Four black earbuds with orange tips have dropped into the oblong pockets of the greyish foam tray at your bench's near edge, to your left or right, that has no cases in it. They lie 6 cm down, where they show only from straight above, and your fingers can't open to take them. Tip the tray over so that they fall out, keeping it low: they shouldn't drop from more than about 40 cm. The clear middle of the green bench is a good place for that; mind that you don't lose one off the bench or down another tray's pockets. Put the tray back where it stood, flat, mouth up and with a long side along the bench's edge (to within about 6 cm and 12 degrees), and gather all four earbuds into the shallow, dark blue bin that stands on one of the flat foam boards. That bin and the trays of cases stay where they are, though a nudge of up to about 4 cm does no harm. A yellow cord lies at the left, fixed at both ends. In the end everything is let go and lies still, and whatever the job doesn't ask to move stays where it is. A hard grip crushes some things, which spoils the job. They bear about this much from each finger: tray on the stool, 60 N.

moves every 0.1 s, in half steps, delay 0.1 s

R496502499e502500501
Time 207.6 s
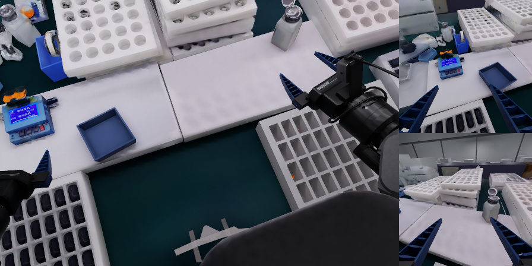C571 R557663350445527579582502557101e590656231 L407664295493557582600499509101e444655194

R486506493496496499500e504498501
R473514486489492496500e509498505
R461518479486490493500e514496507
R450520473484488492500e516496508
R447528464480488491500e521494508
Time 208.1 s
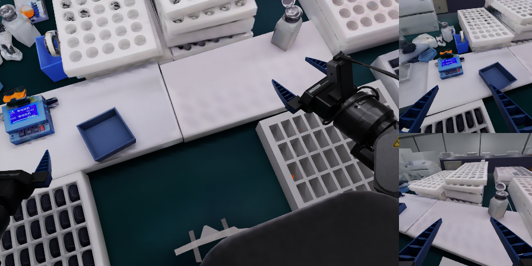C571 R551666347442535574580505560101e592656232 L407664295493557582600499509101e444655194

R452534457477490487500e524492509
R455538449474492484500e526492510
R460540445475494482500e526490511
R469540444475498480500e528490510
R482540444475502480500e530488511
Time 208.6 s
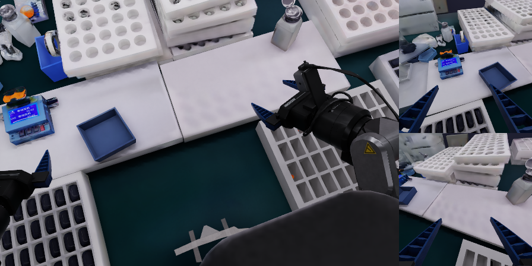C571 R541676336444557560577509563101e597654234 L407664295493557582600499509101e444655194

R490536445479506482500e530486511
R500530447482510480500e529486508
R506526449485512482500e527486508
R512518455489514483500e526486510
R517514459490516486500e524486509
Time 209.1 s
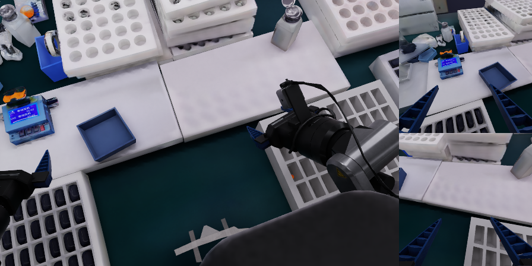C571 R541684323461575554585507552101e604651237 L407664295493557582600499509101e444655194

R518508464493516489500e523486508
R517504470497516490500e521486506
R516502474499516491500e518488504
R512500479500512494500e514490503
R508498484501508498500e512492502
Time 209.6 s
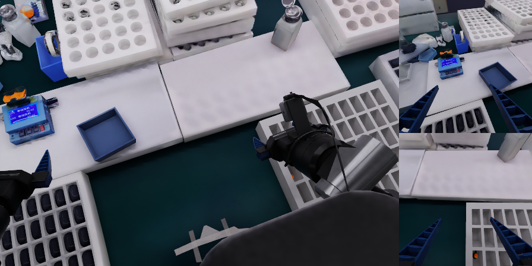C571 R546685316477580555593501538101e609648239 L407664295493557582600499509101e444655194

R505498491e508494501
R504502495e503498499
hold
hold
hold
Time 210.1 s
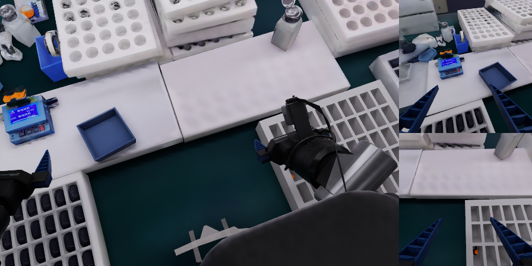C571 R547685314478580556594500535101e611647239 L407664295493557582600499509101e444655194

hold
R502506501500500500460
R502512501500500500460
R504526499501500498460
R504538499501500498460e514490492
R505544498500500500469e514490492
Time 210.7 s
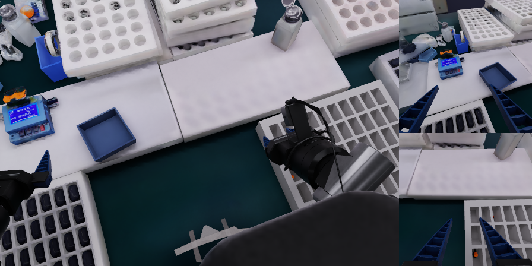C571 R547688315478579557594500535048e611646237 L407664295493557582600499509101e444655194

R509544499500500500485
R506544502
R504544508
R496542516
R492540523
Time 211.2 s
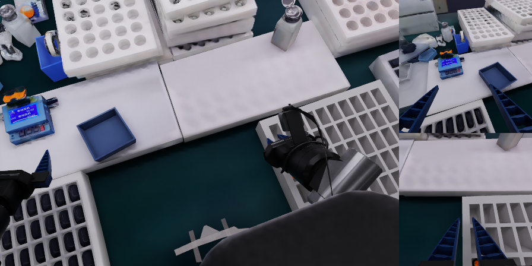C571 R548698316478579557594500535026e612646235 L407664295493557582600499509101e444655194

R488538527
R488538527
R489534526
R490530522
R492518516
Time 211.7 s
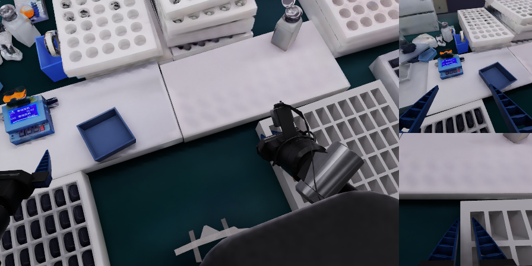C571 R546707322478579557594500535026e608648239 L407664295493557582600499509101e444655194

R494512511
R498506506e489506496
R501504503e492506493
hold
R503504499
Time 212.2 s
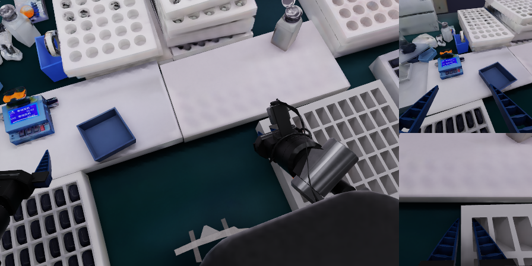C571 R544709325478579558594500535025e606650239 L407664295493557582600499509101e444655194

R503504499
R503504499
R503504499
R501504498
R503504499501500498475
R503502499501500498475
R501502498500500500485
R501502498500500500484
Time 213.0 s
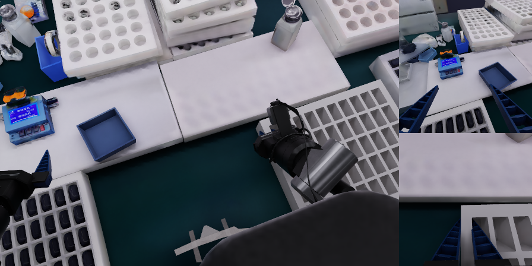C571 R545709325478579558594500535017e606649240 L407664295493557582600499509101e444655194

R501502498500500500484
R499478497499500504490
R498456499495500507490
R486408503496500518490
R478370509495500526490
R466350511493500531490
R464350512492500533490
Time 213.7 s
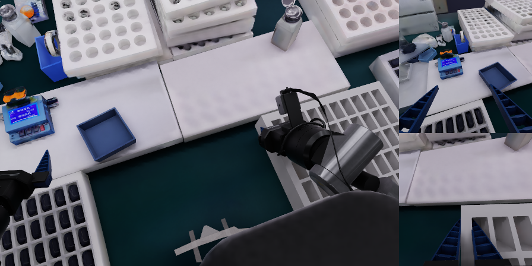C571 R541692322467580551593517534017e611646244 L407664295493557582600499509101e444655194

R456352505489498536490
R453356500486498538490e529452577
R446360497482496538490e528444587
R442364496479492535490
R429372497474492535490
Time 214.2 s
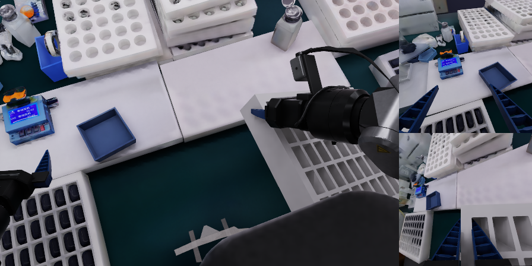C571 R527655319438572533579555528017e615636263 L407664295493557582600499509101e444655194

R418378498472490537490e480454589
R410392490469488538490e481454576
R412406485470486536490
R408420471473484539490
R406428461474484542490e459512523
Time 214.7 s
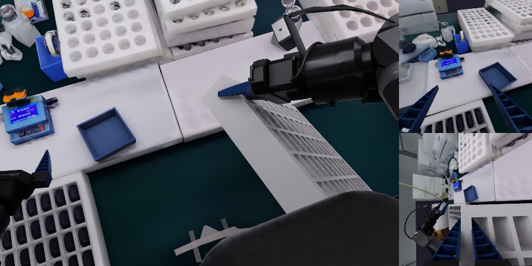C571 R508632315417555509556581517017e608631278 L407664295493557582600499509101e444655194

R408444456475484544490e461526503
R411458457480486544490
R418472462479488546490
R428482469478490547490
R439496486475492546490
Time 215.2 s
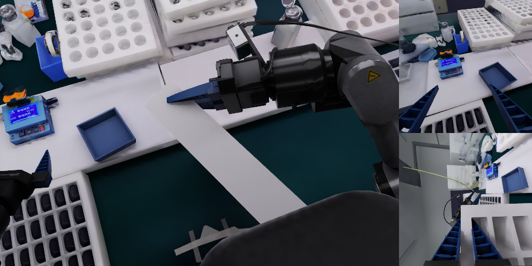C571 R486620305402519489518598505017e595641277 L407664295493557582600499509101e444655194

R446504497473492545490
R454514526465492543490
R460520545460492539490
R471522555465496532490
R481518553469496527490
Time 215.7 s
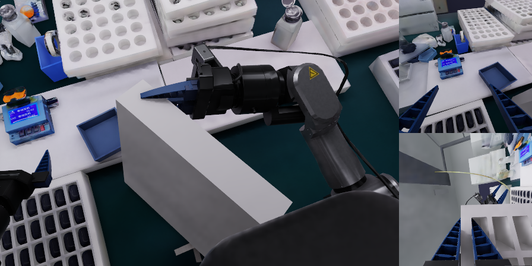C571 R475624309404478483482596478017e577651269 L407664295493557582600499509101e444655194

R492516544473498522490
R499512538479498518490e483486524
R505512532482498515490e494484528
R508520531483498511490
R510516525482498515490
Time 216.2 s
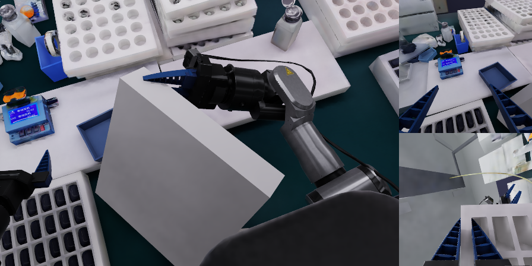C571 R475629319410458488467585458017e568649272 L407664295493557582600499509101e444655194

R510510525481500517490
R512506519482500515490e489488517
R513506516484498515490e496488518
R512512507486496510490
R511506506486498510490
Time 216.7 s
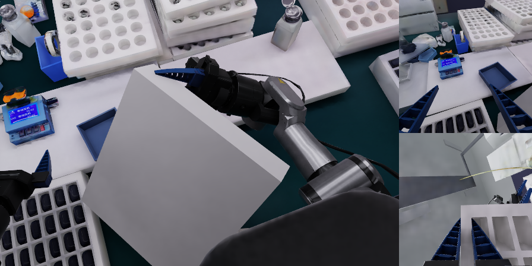C571 R479632324416445495456572446017e565647275 L407664295493557582600499509101e444655194

R507500505490500509490
R503500503493500506490
R501496503
R499494502e508496507
R497494501e508496507
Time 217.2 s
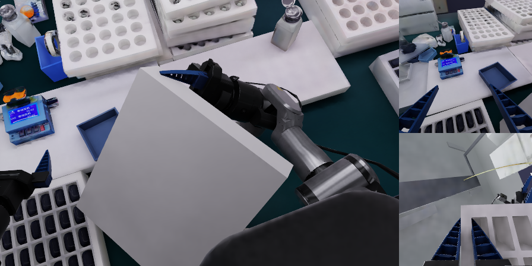C571 R481633325420441499453565441017e563646276 L407664295493557582600499509101e444655194

R495500496
R496496499
R499494502
hold
hold
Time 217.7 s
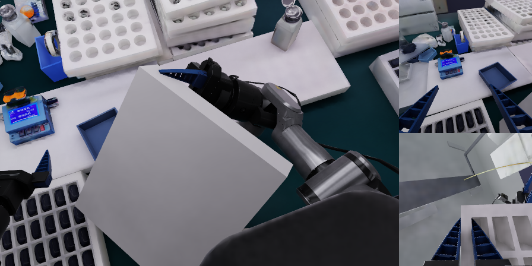C571 R480633324420441498453566441017e563646276 L407664295493557582600499509101e444655194

hold
hold
hold
R511492500507502494490
R522482497513504488490
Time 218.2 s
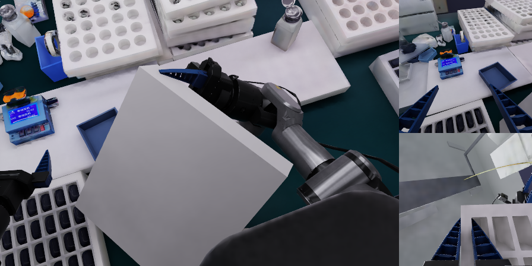C571 R480632325419441498454566441017e566646276 L407664295493557582600499509101e444655194

R547466494525506477490
R561456490534506470490
R576450485541508468490
R580454480540510466490
R589462473539510463490
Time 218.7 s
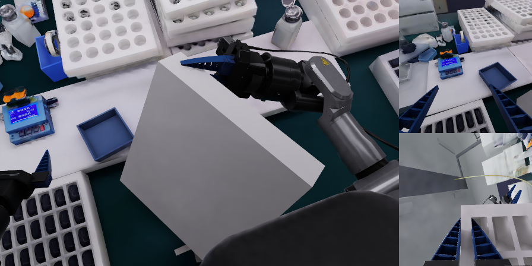C571 R493622323408463491469588464017e589644274 L407664295493557582600499509101e444655194

R596468465539510463490
R593480472534510459490
R587488483530512458490
R580498495529512455490
R576506502525510454490
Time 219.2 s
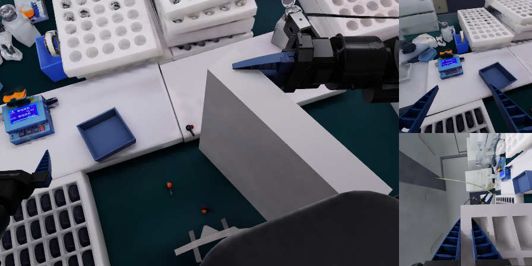C571 R515616318400500494500600495017e618628269 L407664295493557582600499509101e444655194

R576516491530510458490
R575526476537510462490
R570544472537510462490
R567554475535512462490
R555570488532512460490
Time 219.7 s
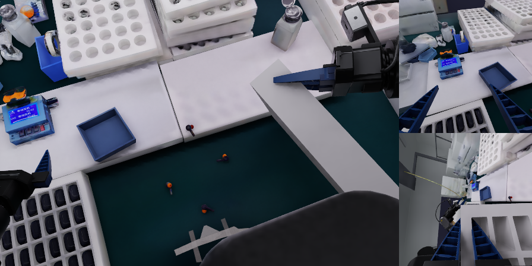C571 R533622315406534509535591523017e633612258 L407664295493557582600499509101e444655194

R546580498528512457490
R533594508525512456490
R527602514525512456490
R518618515523512455490e504474506
R510628512521510454490e498486529
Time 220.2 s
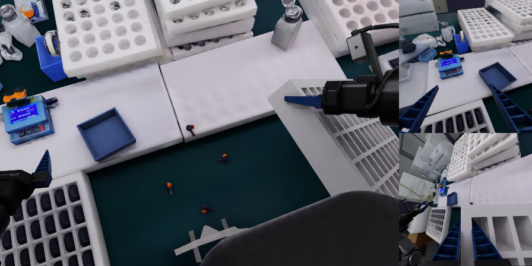C571 R544645319428562533570562537017e637606249 L407664295493557582600499509101e444655194

R502620507517506459490
R495608509516504463490
R492574504511502476490e469584516
R487542500507500488490e469588493
R490516503
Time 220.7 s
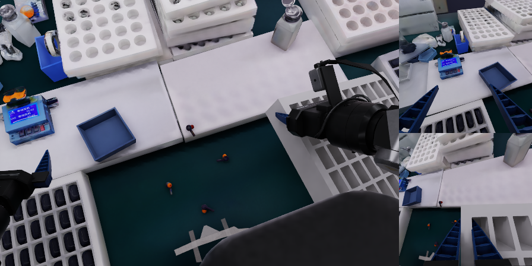C571 R546671322454575546587531538017e634613255 L407664295493557582600499509101e444655194

R494502500
R499498502
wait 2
R499520502502502494490
R497540503506502489490
R490580503506504483490e449592483
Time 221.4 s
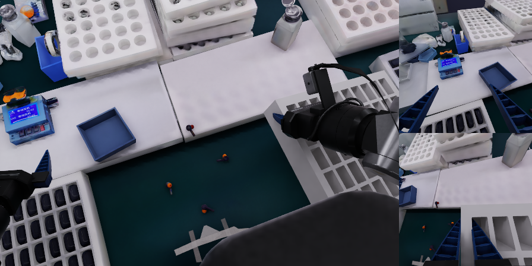C571 R545674323456576548589527538017e630621254 L407664295493557582600499509101e444655194

R488608504509506476490e425614473
R482616498506506477490
R482610498508504477490
R490584498506502483490
R490562492501500492490e461538473
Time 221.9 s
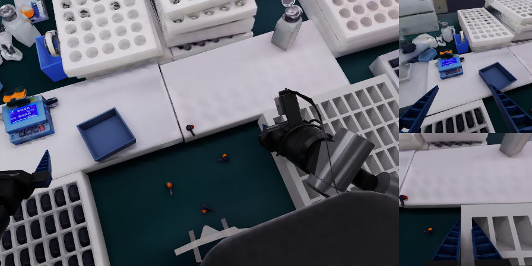C571 R544699324475578557594505535017e616641250 L407664295493557582600499509101e444655194

R498544499502500494490e471526474
R502542494
R502530494
R502522494499500497490
R501510498
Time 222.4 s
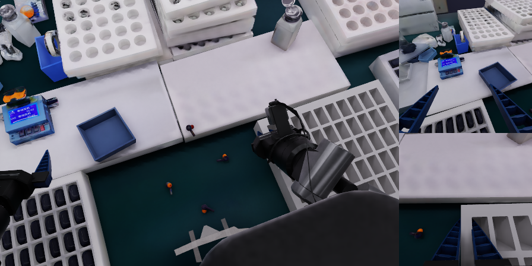C571 R543709324478578558594500535017e610646245 L407664295493557582600499509101e444655194

R501506498
hold
hold
R500500500500500500514 L520508497497504501460
R501500498500500500507 L541518494493506502460
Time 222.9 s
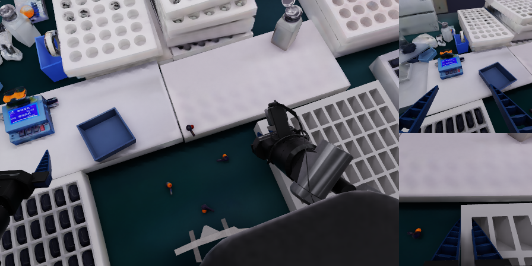C571 R543709324478579558594500535017e610646245 L407664295493557582600500509094e444655194

R501500498500500500505 L581536489487512502460e500496464
L610548485482516502469e499494455
R503490491 L626558480478522503482
R506480483 L628556481478522503493
R513458471e514494473 L628552483480520501500e505500487
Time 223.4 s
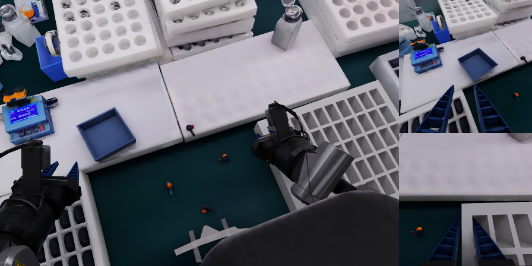C571 R543708323478579558594500535024e611646245 L430674292501568573600502497038e447655188

R517444459e519488466 L630552484480520501500e493496491
R512418466 L625558480480522503500
R510400478 L626562482480520503500
R524400532506496502500 L618570486480518501500e504504518
R542414577509490503500 L614578486483518500500e493500519
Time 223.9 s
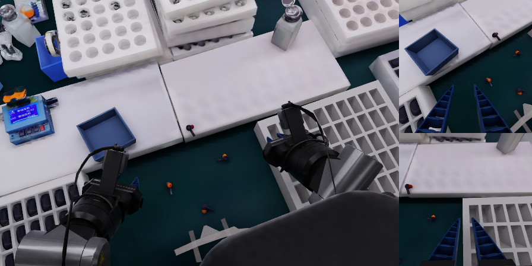C571 R547691316478579557593501536024e616642242 L461689287510580559598502480038e450657188

R563432613514490503500 L588582487484518503500
R571452620514490503500 L576578490487514502500
R572466607512492502500 L551554495493508502500
R566470594510492502500 L534536495496506501500e472494518
R545480563506494500500 L513516498e453488517
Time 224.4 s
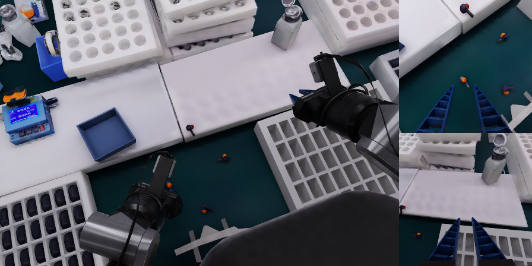C571 R560677340468572561589501546024e628627252 L480706285515586548595500470038e452658192

R531486543 L500506500
R510492519
R503494510
hold
hold
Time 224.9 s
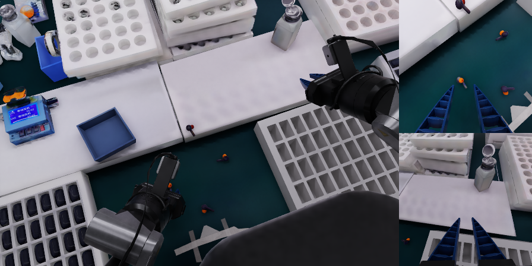C571 R565675348467571562588500547024e630622255 L481707285516587548595500469038e447656193

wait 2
L499502502
L499506502
L499508504
L501510504e479492511
L501512504500498500500e476492514
L499510504
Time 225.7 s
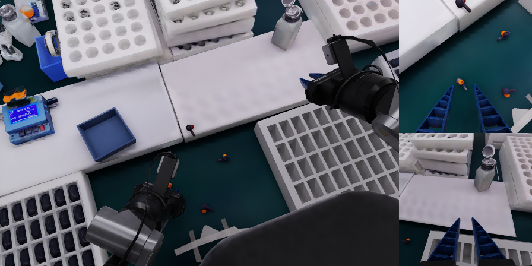C571 R565675348467571562588500547024e630622255 L481709285516586548595500470038e445656194

L499508504
L498508506
L498510506e488494510
L501508504e483494511
L499510504499498502500
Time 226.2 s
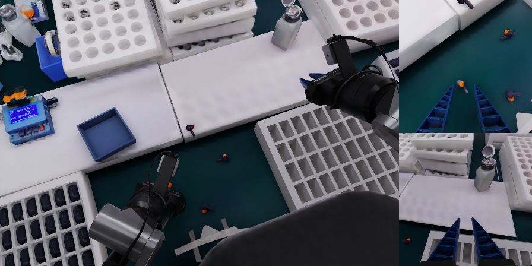C571 R565675348467571562588500547024e630622255 L481711286515586548595500470038e443655196

L499510504
L500510506
L501508504e488494509
L501508504e486494510
L498510506
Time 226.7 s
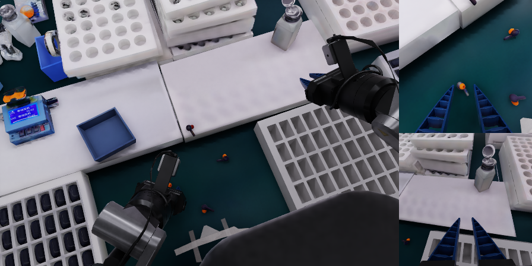C571 R565675348467571562588500547024e630622255 L481714287514587548596500471038e441654198

L499510504
L501506503500498500500
L501504503
L502504501e491496507
L500506500e487494506
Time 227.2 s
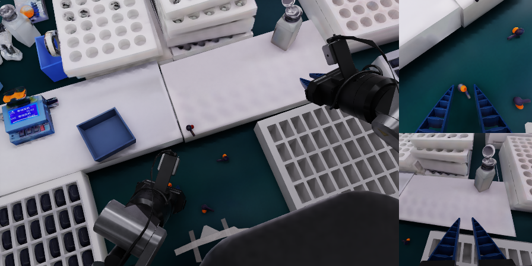C571 R565675348467571562588500547024e630622255 L480716288514587548596500472038e441654199

L500504500
L500504500
hold
L500504500
L500504500
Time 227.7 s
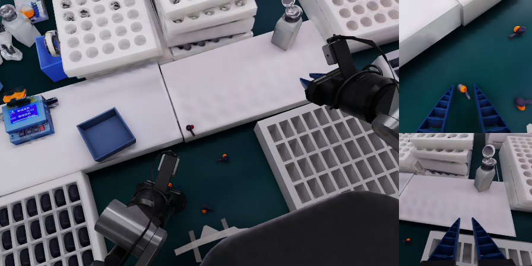C571 R565675348467571562588500547024e630622255 L480717288514587548596500472038e439653199

L500504500
L500506500e490494505
L500500500
L500500500
hold
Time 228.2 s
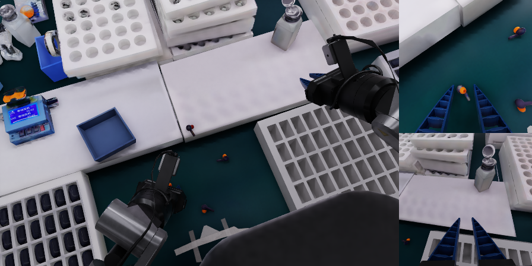C571 R565675348467571562588500547024e630622255 L481717289514586548596500472037e438653200

hold
hold
hold
L500500500501500498462
L500500500501500498462
L498502499500498500477
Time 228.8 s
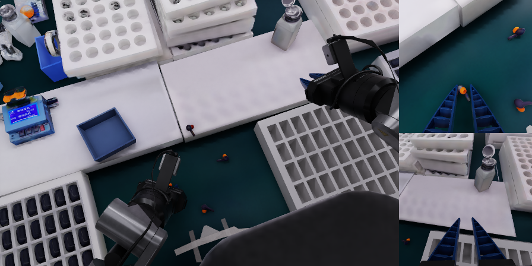C571 R565675348467571562588500547024e630622255 L481717289514586548596500472018e438653200

L498502499500500500487
L499502497500500500487
L499502497500500500487
L496482501
L492460504
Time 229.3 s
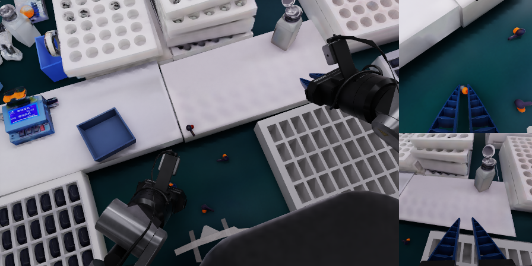C571 R565675348467571562588500547024e630622255 L480716288514587548596500472014e437652201

L482418519504502499490
L473388526505502498490
L453384542507502498490
L438394554508502501490
L416422565508502501490e429436542
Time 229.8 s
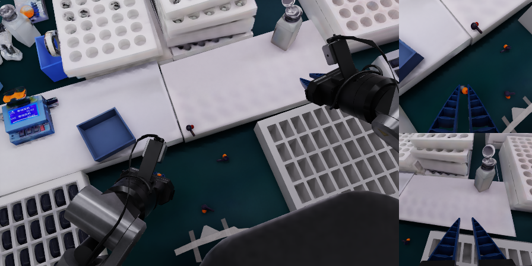C571 R565675348467571562588500547024e630622255 L473696293516586548596499471014e430647206

L406444572506504500490e431430538
L391470577506502502490
L396482581507502498490
L395500577
L395508577504500499490
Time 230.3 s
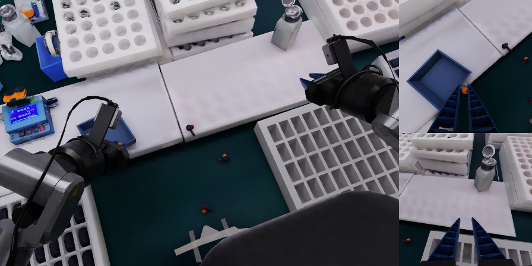C571 R565675348467571562588500547024e630622255 L449688310518584551595499468013e418635214

L429538555
L457564535
L491560514
L500538506
L504514506
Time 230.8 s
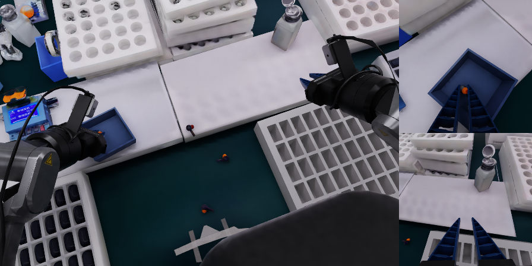C571 R565675348467571562588500547024e630622255 L435699319518583552595499468013e420634219

L501506503
L501498503
L503498503
L503498503
L503496503
L503498503
hold
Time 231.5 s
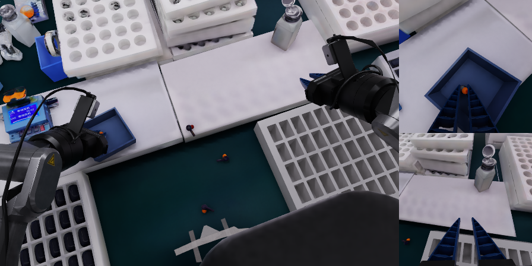C571 R565675348467571562588500547024e630622255 L435700320518583552595499468013e420635220

hold
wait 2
L500498500502500501518
L500498500502500501518
L499500497500500500514
hold
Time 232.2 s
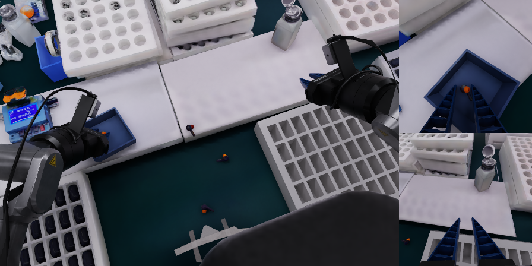C571 R565675348467571562588500547024e630622255 L436700320518583553594500467029e420635220

L499478497500504500500
L503458499500510500500
L539438497499518502500
L576432491499526502500
L612458486499526502500
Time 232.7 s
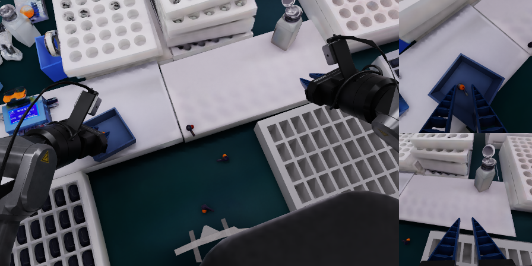C571 R565675348467571562588500547024e630622255 L441692318523584550591500459030e419633220

L621488483499522502500
L636504477499522502500
L633502479499522502500
L635500479499522502500
L633500480499522502500
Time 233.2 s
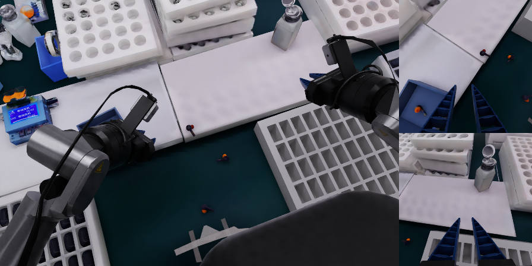C571 R565675348467571562588500547024e630622255 L471689314530585544582501443030e424636226

L635502479499522502500
L633504479500522500500
L627524478500524500500
L620546480499526502500e554508539
L588568485497524503500e545506529
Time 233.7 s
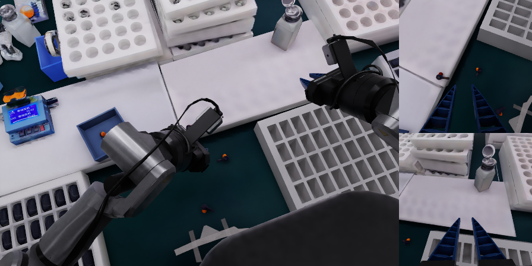C571 R565675348467571562588500547024e630622255 L504693308537585537569501428030e437640234

L557580491499522504500
L527564495497514501500
L517542495498508499500
L507518498
L503506497
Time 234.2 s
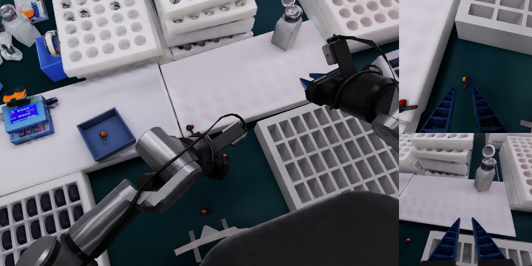C571 R565675348467571562588500547024e630622255 L515707307540586530559501419030e445642238

L503500499
hold
L506510500500504500508
L509520503500506500508
L513532505500510500500
L516540508500512500500
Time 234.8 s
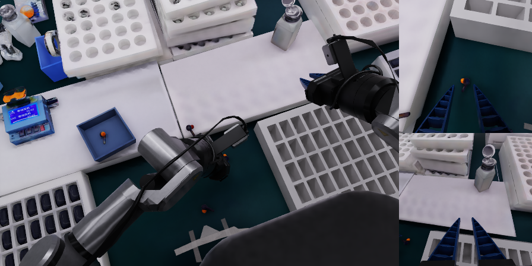C571 R565675348467571562588500547024e630622255 L516712307542586529555501416037e446642239

L513532505497508501500
L509518503497506501500
L505506504e500490513
Le493492506
hold
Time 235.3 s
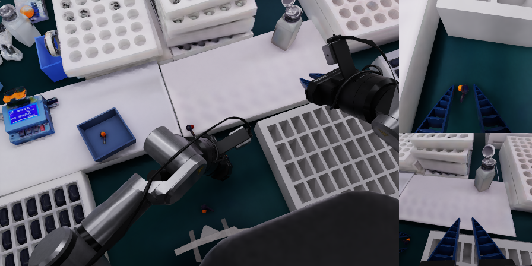C571 R565675348467571562588500547024e630622255 L518716308543587525551500414037e450642241

hold
hold
L499498502500500500462
L500500500500500500462
L500500500500500500476
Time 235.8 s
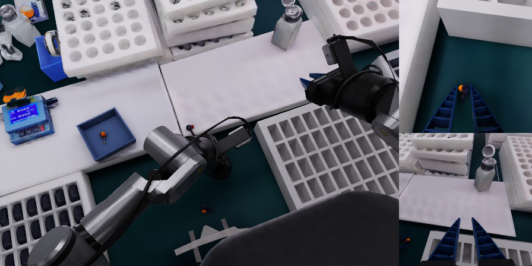C571 R565675348467571562588500547024e630622255 L518716308543587525551500414020e449641242

L500500500500500500484
L500500500500500500484
L500500500500500500484
L498476499503496499490
L496452501503494499490
L487410502501488498490
L477376504503484499490
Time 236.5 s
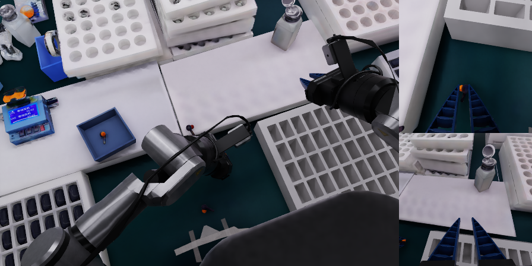C571 R565675348467571562588500547024e630622255 L517710308542587527554500416017e446640241

L440376512507482498490
L407398511505480498490
L371444510503480497490
L362474509503482497490
L352496508501482498490
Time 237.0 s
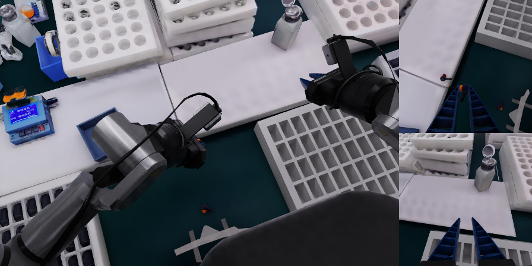C571 R565675348467571562588500547024e630622255 L496687310539585536567501426017e430633236

L356498509501484498490
L352502510501482498490
L352502510503482499490
L352504510503482499490
L352506510501482496490
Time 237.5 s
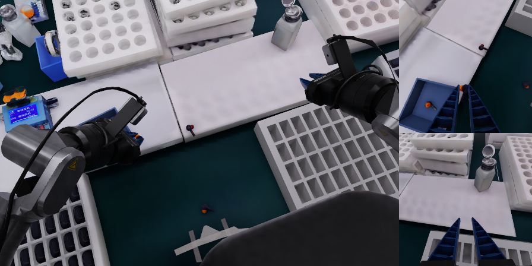C571 R565675348467571562588500547024e630622255 L459686312534583543577501436017e416628223

L389538506501486496490
L424570504501488498490
L471568498498494499490
L492548497
L504524499
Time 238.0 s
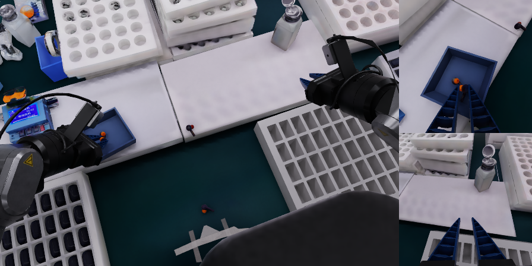C571 R565675348467571562588500547024e630622255 L438697314531583547582501443017e415628218

L501512496e509512499
hold
hold
hold
hold
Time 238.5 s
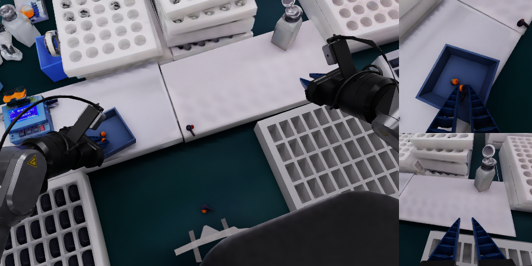C571 R565675348467571562588500547024e630622255 L438699314531583547582501443017e416630218

L501500498498500499515
L501500498498500499515
L499498502501500498512
hold
L503478499500506500500
L504456499499514502500
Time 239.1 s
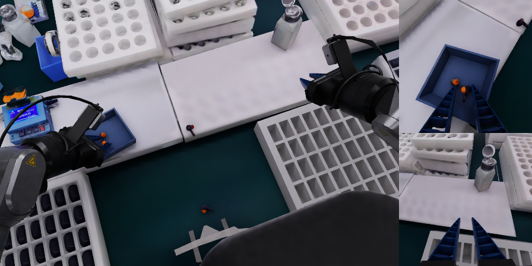C571 R565675348467571562588500547024e630622255 L439699313532583546582500443030e416630218

L535442479499530502500
L568440459499542502500
L595468439499542504500
L606492430499538504500
L612510420497538503500
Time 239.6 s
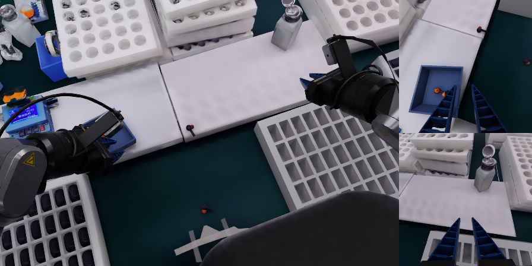C571 R565675348467571562588500547024e630622255 L454688304542584535562501422030e413626218

L610510421497538503500
L611518423497538501500
L611528423497536501500
L606546426497532503500
L603558429497528501500
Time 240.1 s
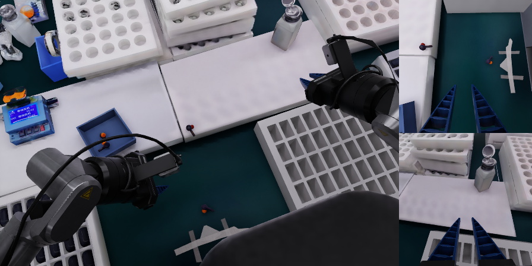C571 R565675348467571562588500547024e630622255 L481693286548586519535501406030e417631217

L587564438497524501500
L575562446498518499500
L551544465498512499500
L532530476498508499500
L512514491
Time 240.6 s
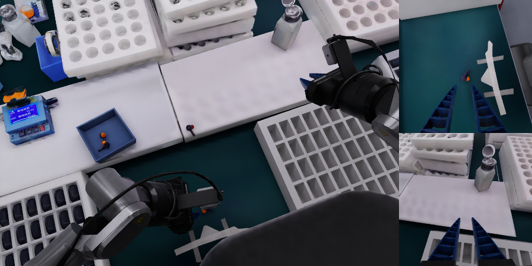C571 R565675348467571562588500547024e630622255 L500706273550586509519500402030e424640218

L504506495
hold
hold
L502506501500500500508
L504512501500500500508
L509524499
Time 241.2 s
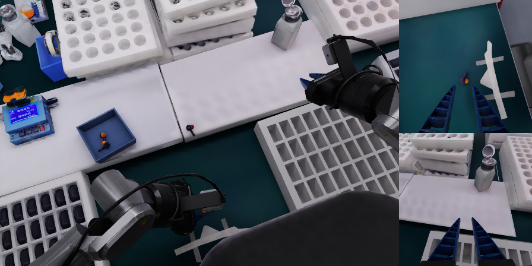C571 R565675348467571562588500547024e630622255 L501708273550586509518500402035e426641218

L513534500
L513534500499500502500
L511530500
L509520499
L505514498
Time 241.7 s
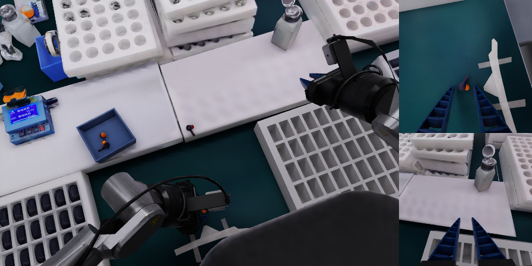C571 R565675348467571562588500547024e630622255 L504715273549587509518500402037e429643218

L502506501
hold
hold
hold
L500500500500500500462
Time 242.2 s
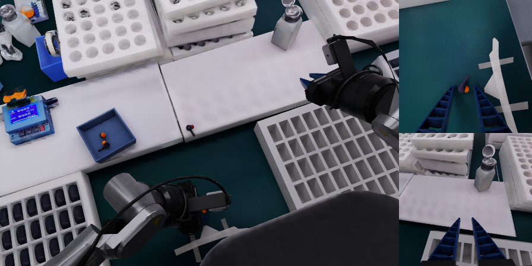C571 R565675348467571562588500547024e630622255 L504716273549587509518500402037e430644218

L500500500500500500462
L501500498500500500476
L500500500500500500482
L500500500500500500482
L500500500500500500482
L491484507500496500490
L481466517500492500490
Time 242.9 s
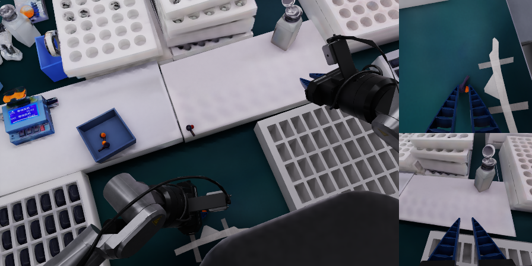C571 R565675348467571562588500547024e630622255 L504715273549587509519500402018e428643219

L457430535503484499490
L440404548503480499490
L424400562504476499490
L420406567504474499490
L409426573503472499490
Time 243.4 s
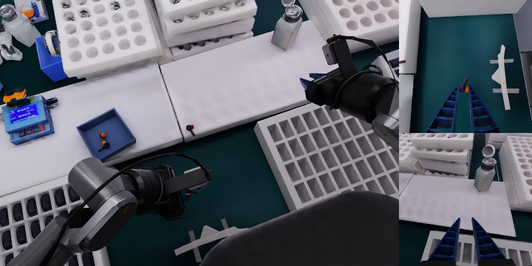C571 R565675348467571562588500547024e630622255 L491697283548586518535500406018e421636219

L403440579503470499490
L395466583503466499490
L392480586503464497490
L390492585503464497490
L392494586503466499490
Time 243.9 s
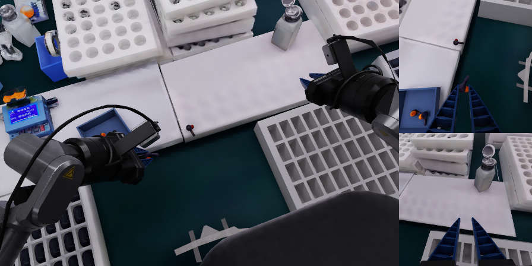C571 R565675348467571562588500547024e630622255 L466687303543584532560500420018e416629221

L392500586503466499490
L396500587503466497490
L423532565501474496490
L449560545501482498490
L479560518499492497490
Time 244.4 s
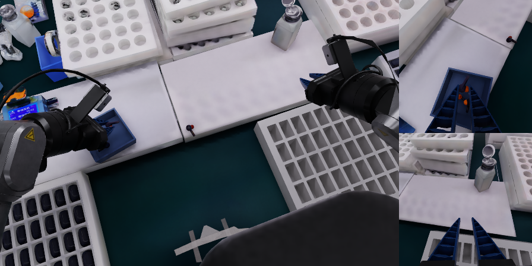C571 R565675348467571562588500547024e630622255 L442692322534583544579501438018e418628227

L493540506
L501518503
L500506500
L500500500
hold
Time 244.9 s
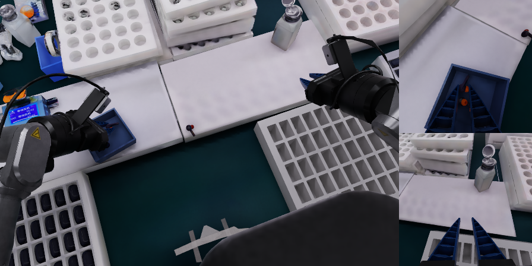C571 R565675348467571562588500547024e630622255 L441699324534583545580500440018e421630229

L500500500500500500514
L500500500500500500513
L501500498500500500511
L499498497
L501476498502496501500
L503454499502492501500
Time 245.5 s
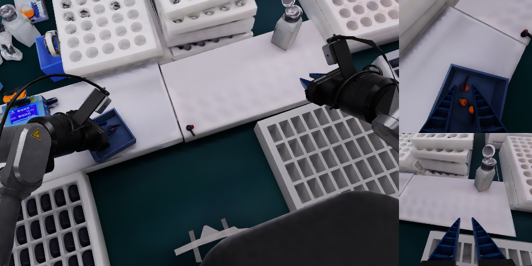C571 R565675348467571562588500547024e630622255 L441698323534583545581500441030e421630229

L550448497502486501500
L594454494503482499500
L635478487504486499500
L640500485504486499500
L649508482503488499500
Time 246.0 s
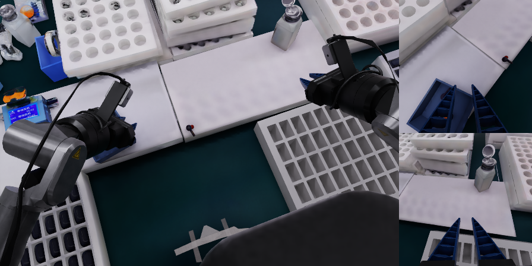C571 R565675348467571562588500547024e630622255 L464689322526581553590501456030e424634227

L646508485503486499500e579560518
L632514489504484499500e584558514
L617522488503482497500
L568526489501484498500
L532528493501488498500
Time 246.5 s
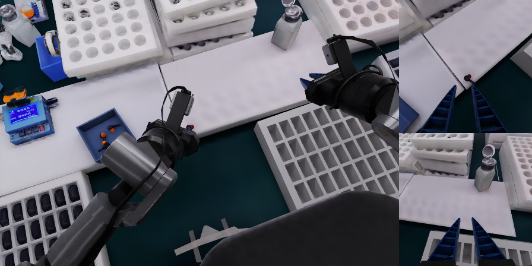C571 R565675348467571562588500547024e630622255 L491692320519579558595501469030e439645229

L503520497500492500500
L503508497
hold
hold
L499506504500498500507
L499510508500496500507
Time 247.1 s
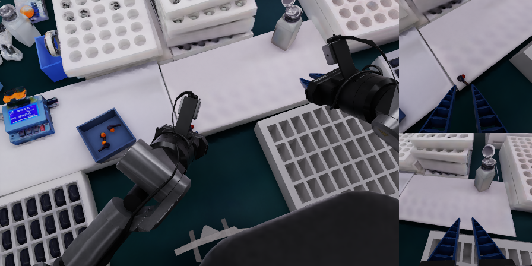C571 R565675348467571562588500547024e630622255 L493695320516579559596500473033e443647229

L501520515500494500500
L503528520500490500500e506494517
L501528520500490500500e503490520
L499522519501494503500
L499516515
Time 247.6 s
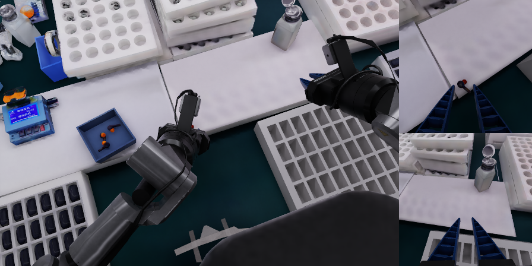C571 R565675348467571562588500547024e630622255 L494701324512579560598500480036e445647231

L503508510500496500500
L500502506e491490512
Le488488510
L497498503
hold
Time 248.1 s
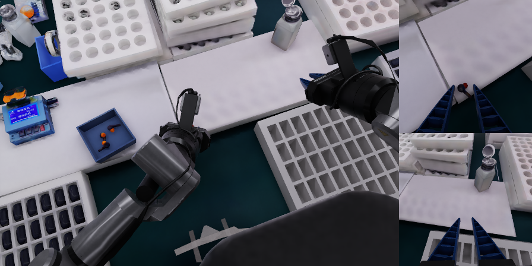C571 R565675348467571562588500547024e630622255 L494702325511579560598500482036e445646233

hold
hold
L500500500502500501463
L500500500500500500463
L500500500500500500477
L500500500500500500486
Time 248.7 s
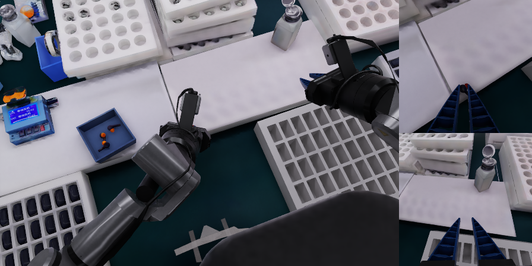C571 R565675348467571562588500547024e630622255 L494702325511579561598500482015e445645234

L498500499500500500486
L498500499500500500486
L500480500500504500490
L501458498498506499490
L478422501497510501490
L458400498497514501490
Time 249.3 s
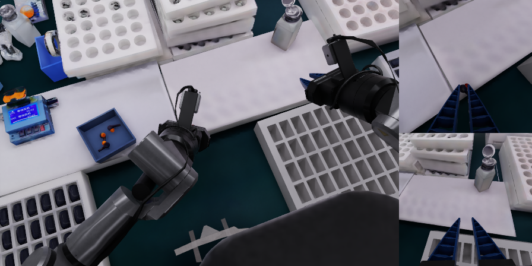C571 R565675348467571562588500547024e630622255 L493697324513580559598500479014e442643234

L414430496499514502490
L385472490499512502490
L364498482497508501490
L368498482497510501490
L368504484497510501490
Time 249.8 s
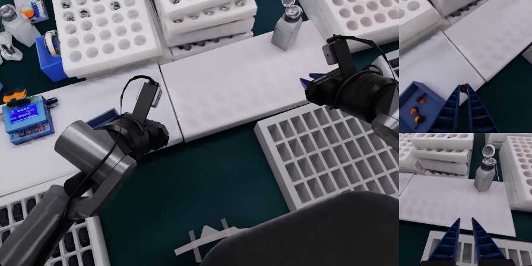C571 R565675348467571562588500547024e630622255 L466686321520582554594501465014e423633228

L366508483497508501490
L399538486496504501490
L433566492
L475562493
L494546493
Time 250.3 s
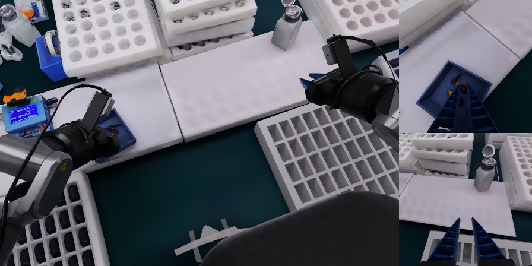C571 R565675348467571562588500547024e630622255 L444695318521583552592501461014e416629220

L504520499
L503508499
hold
hold
L502500501501502498518
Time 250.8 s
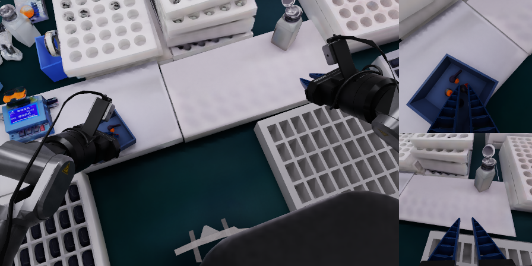C571 R565675348467571562588500547024e630622255 L444699318521583552592500461014e417630220

L502500501501502498518
L500498500500500500515
hold
L500482500
L498466499
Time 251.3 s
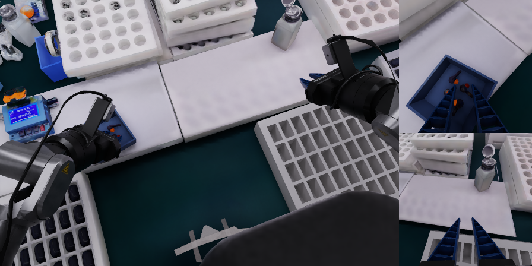C571 R565675348467571562588500547024e630622255 L444698317522583551592500461031e415629219

L496430494505500498500
L493406485510500497500
L485412471511500498500
L483426464512500496500
L486452469508500495500
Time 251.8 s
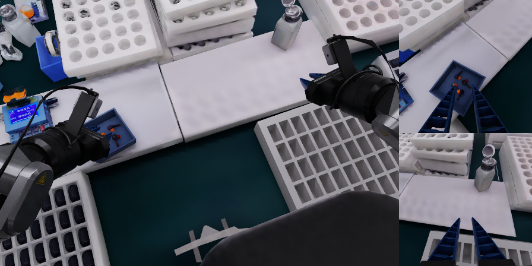C571 R565675348467571562588500547024e630622255 L443680314524579557592501461031e410624213

L490470481505500498500
L497488490e499504485
L499496497e503508492
hold
hold
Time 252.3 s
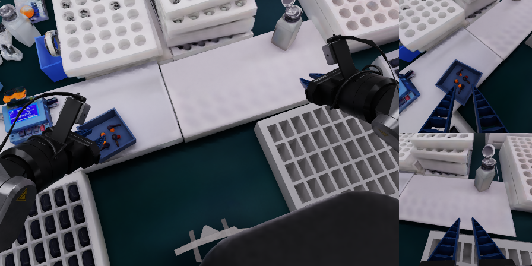C571 R565675348467571562588500547024e630622255 L441675310525577559592500461031e408622207

hold
hold
hold
hold
hold
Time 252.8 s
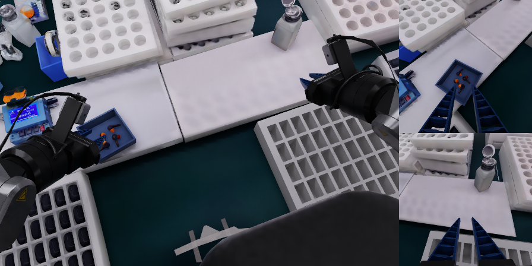C571 R565675348467571562588500547024e630622255 L441675310525577559592500461031e408622207

hold
hold
hold
hold
hold
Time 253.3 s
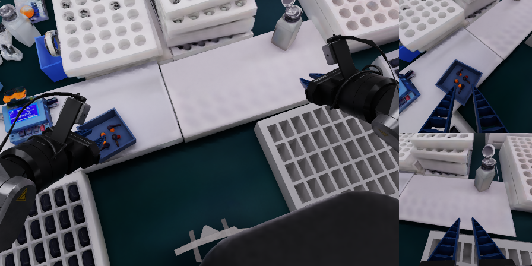C571 R565675348467571562588500547024e630622255 L441675310525577559592500461031e408622207

hold
hold
hold
hold
hold
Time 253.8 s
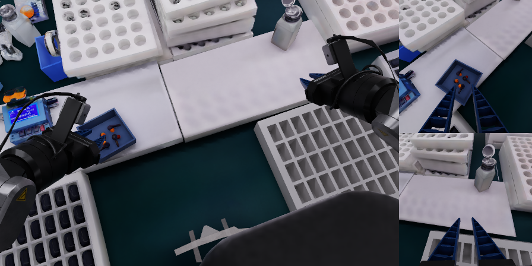C571 R565675348467571562588500547024e630622255 L441675310525577559592500461031e408622207

done
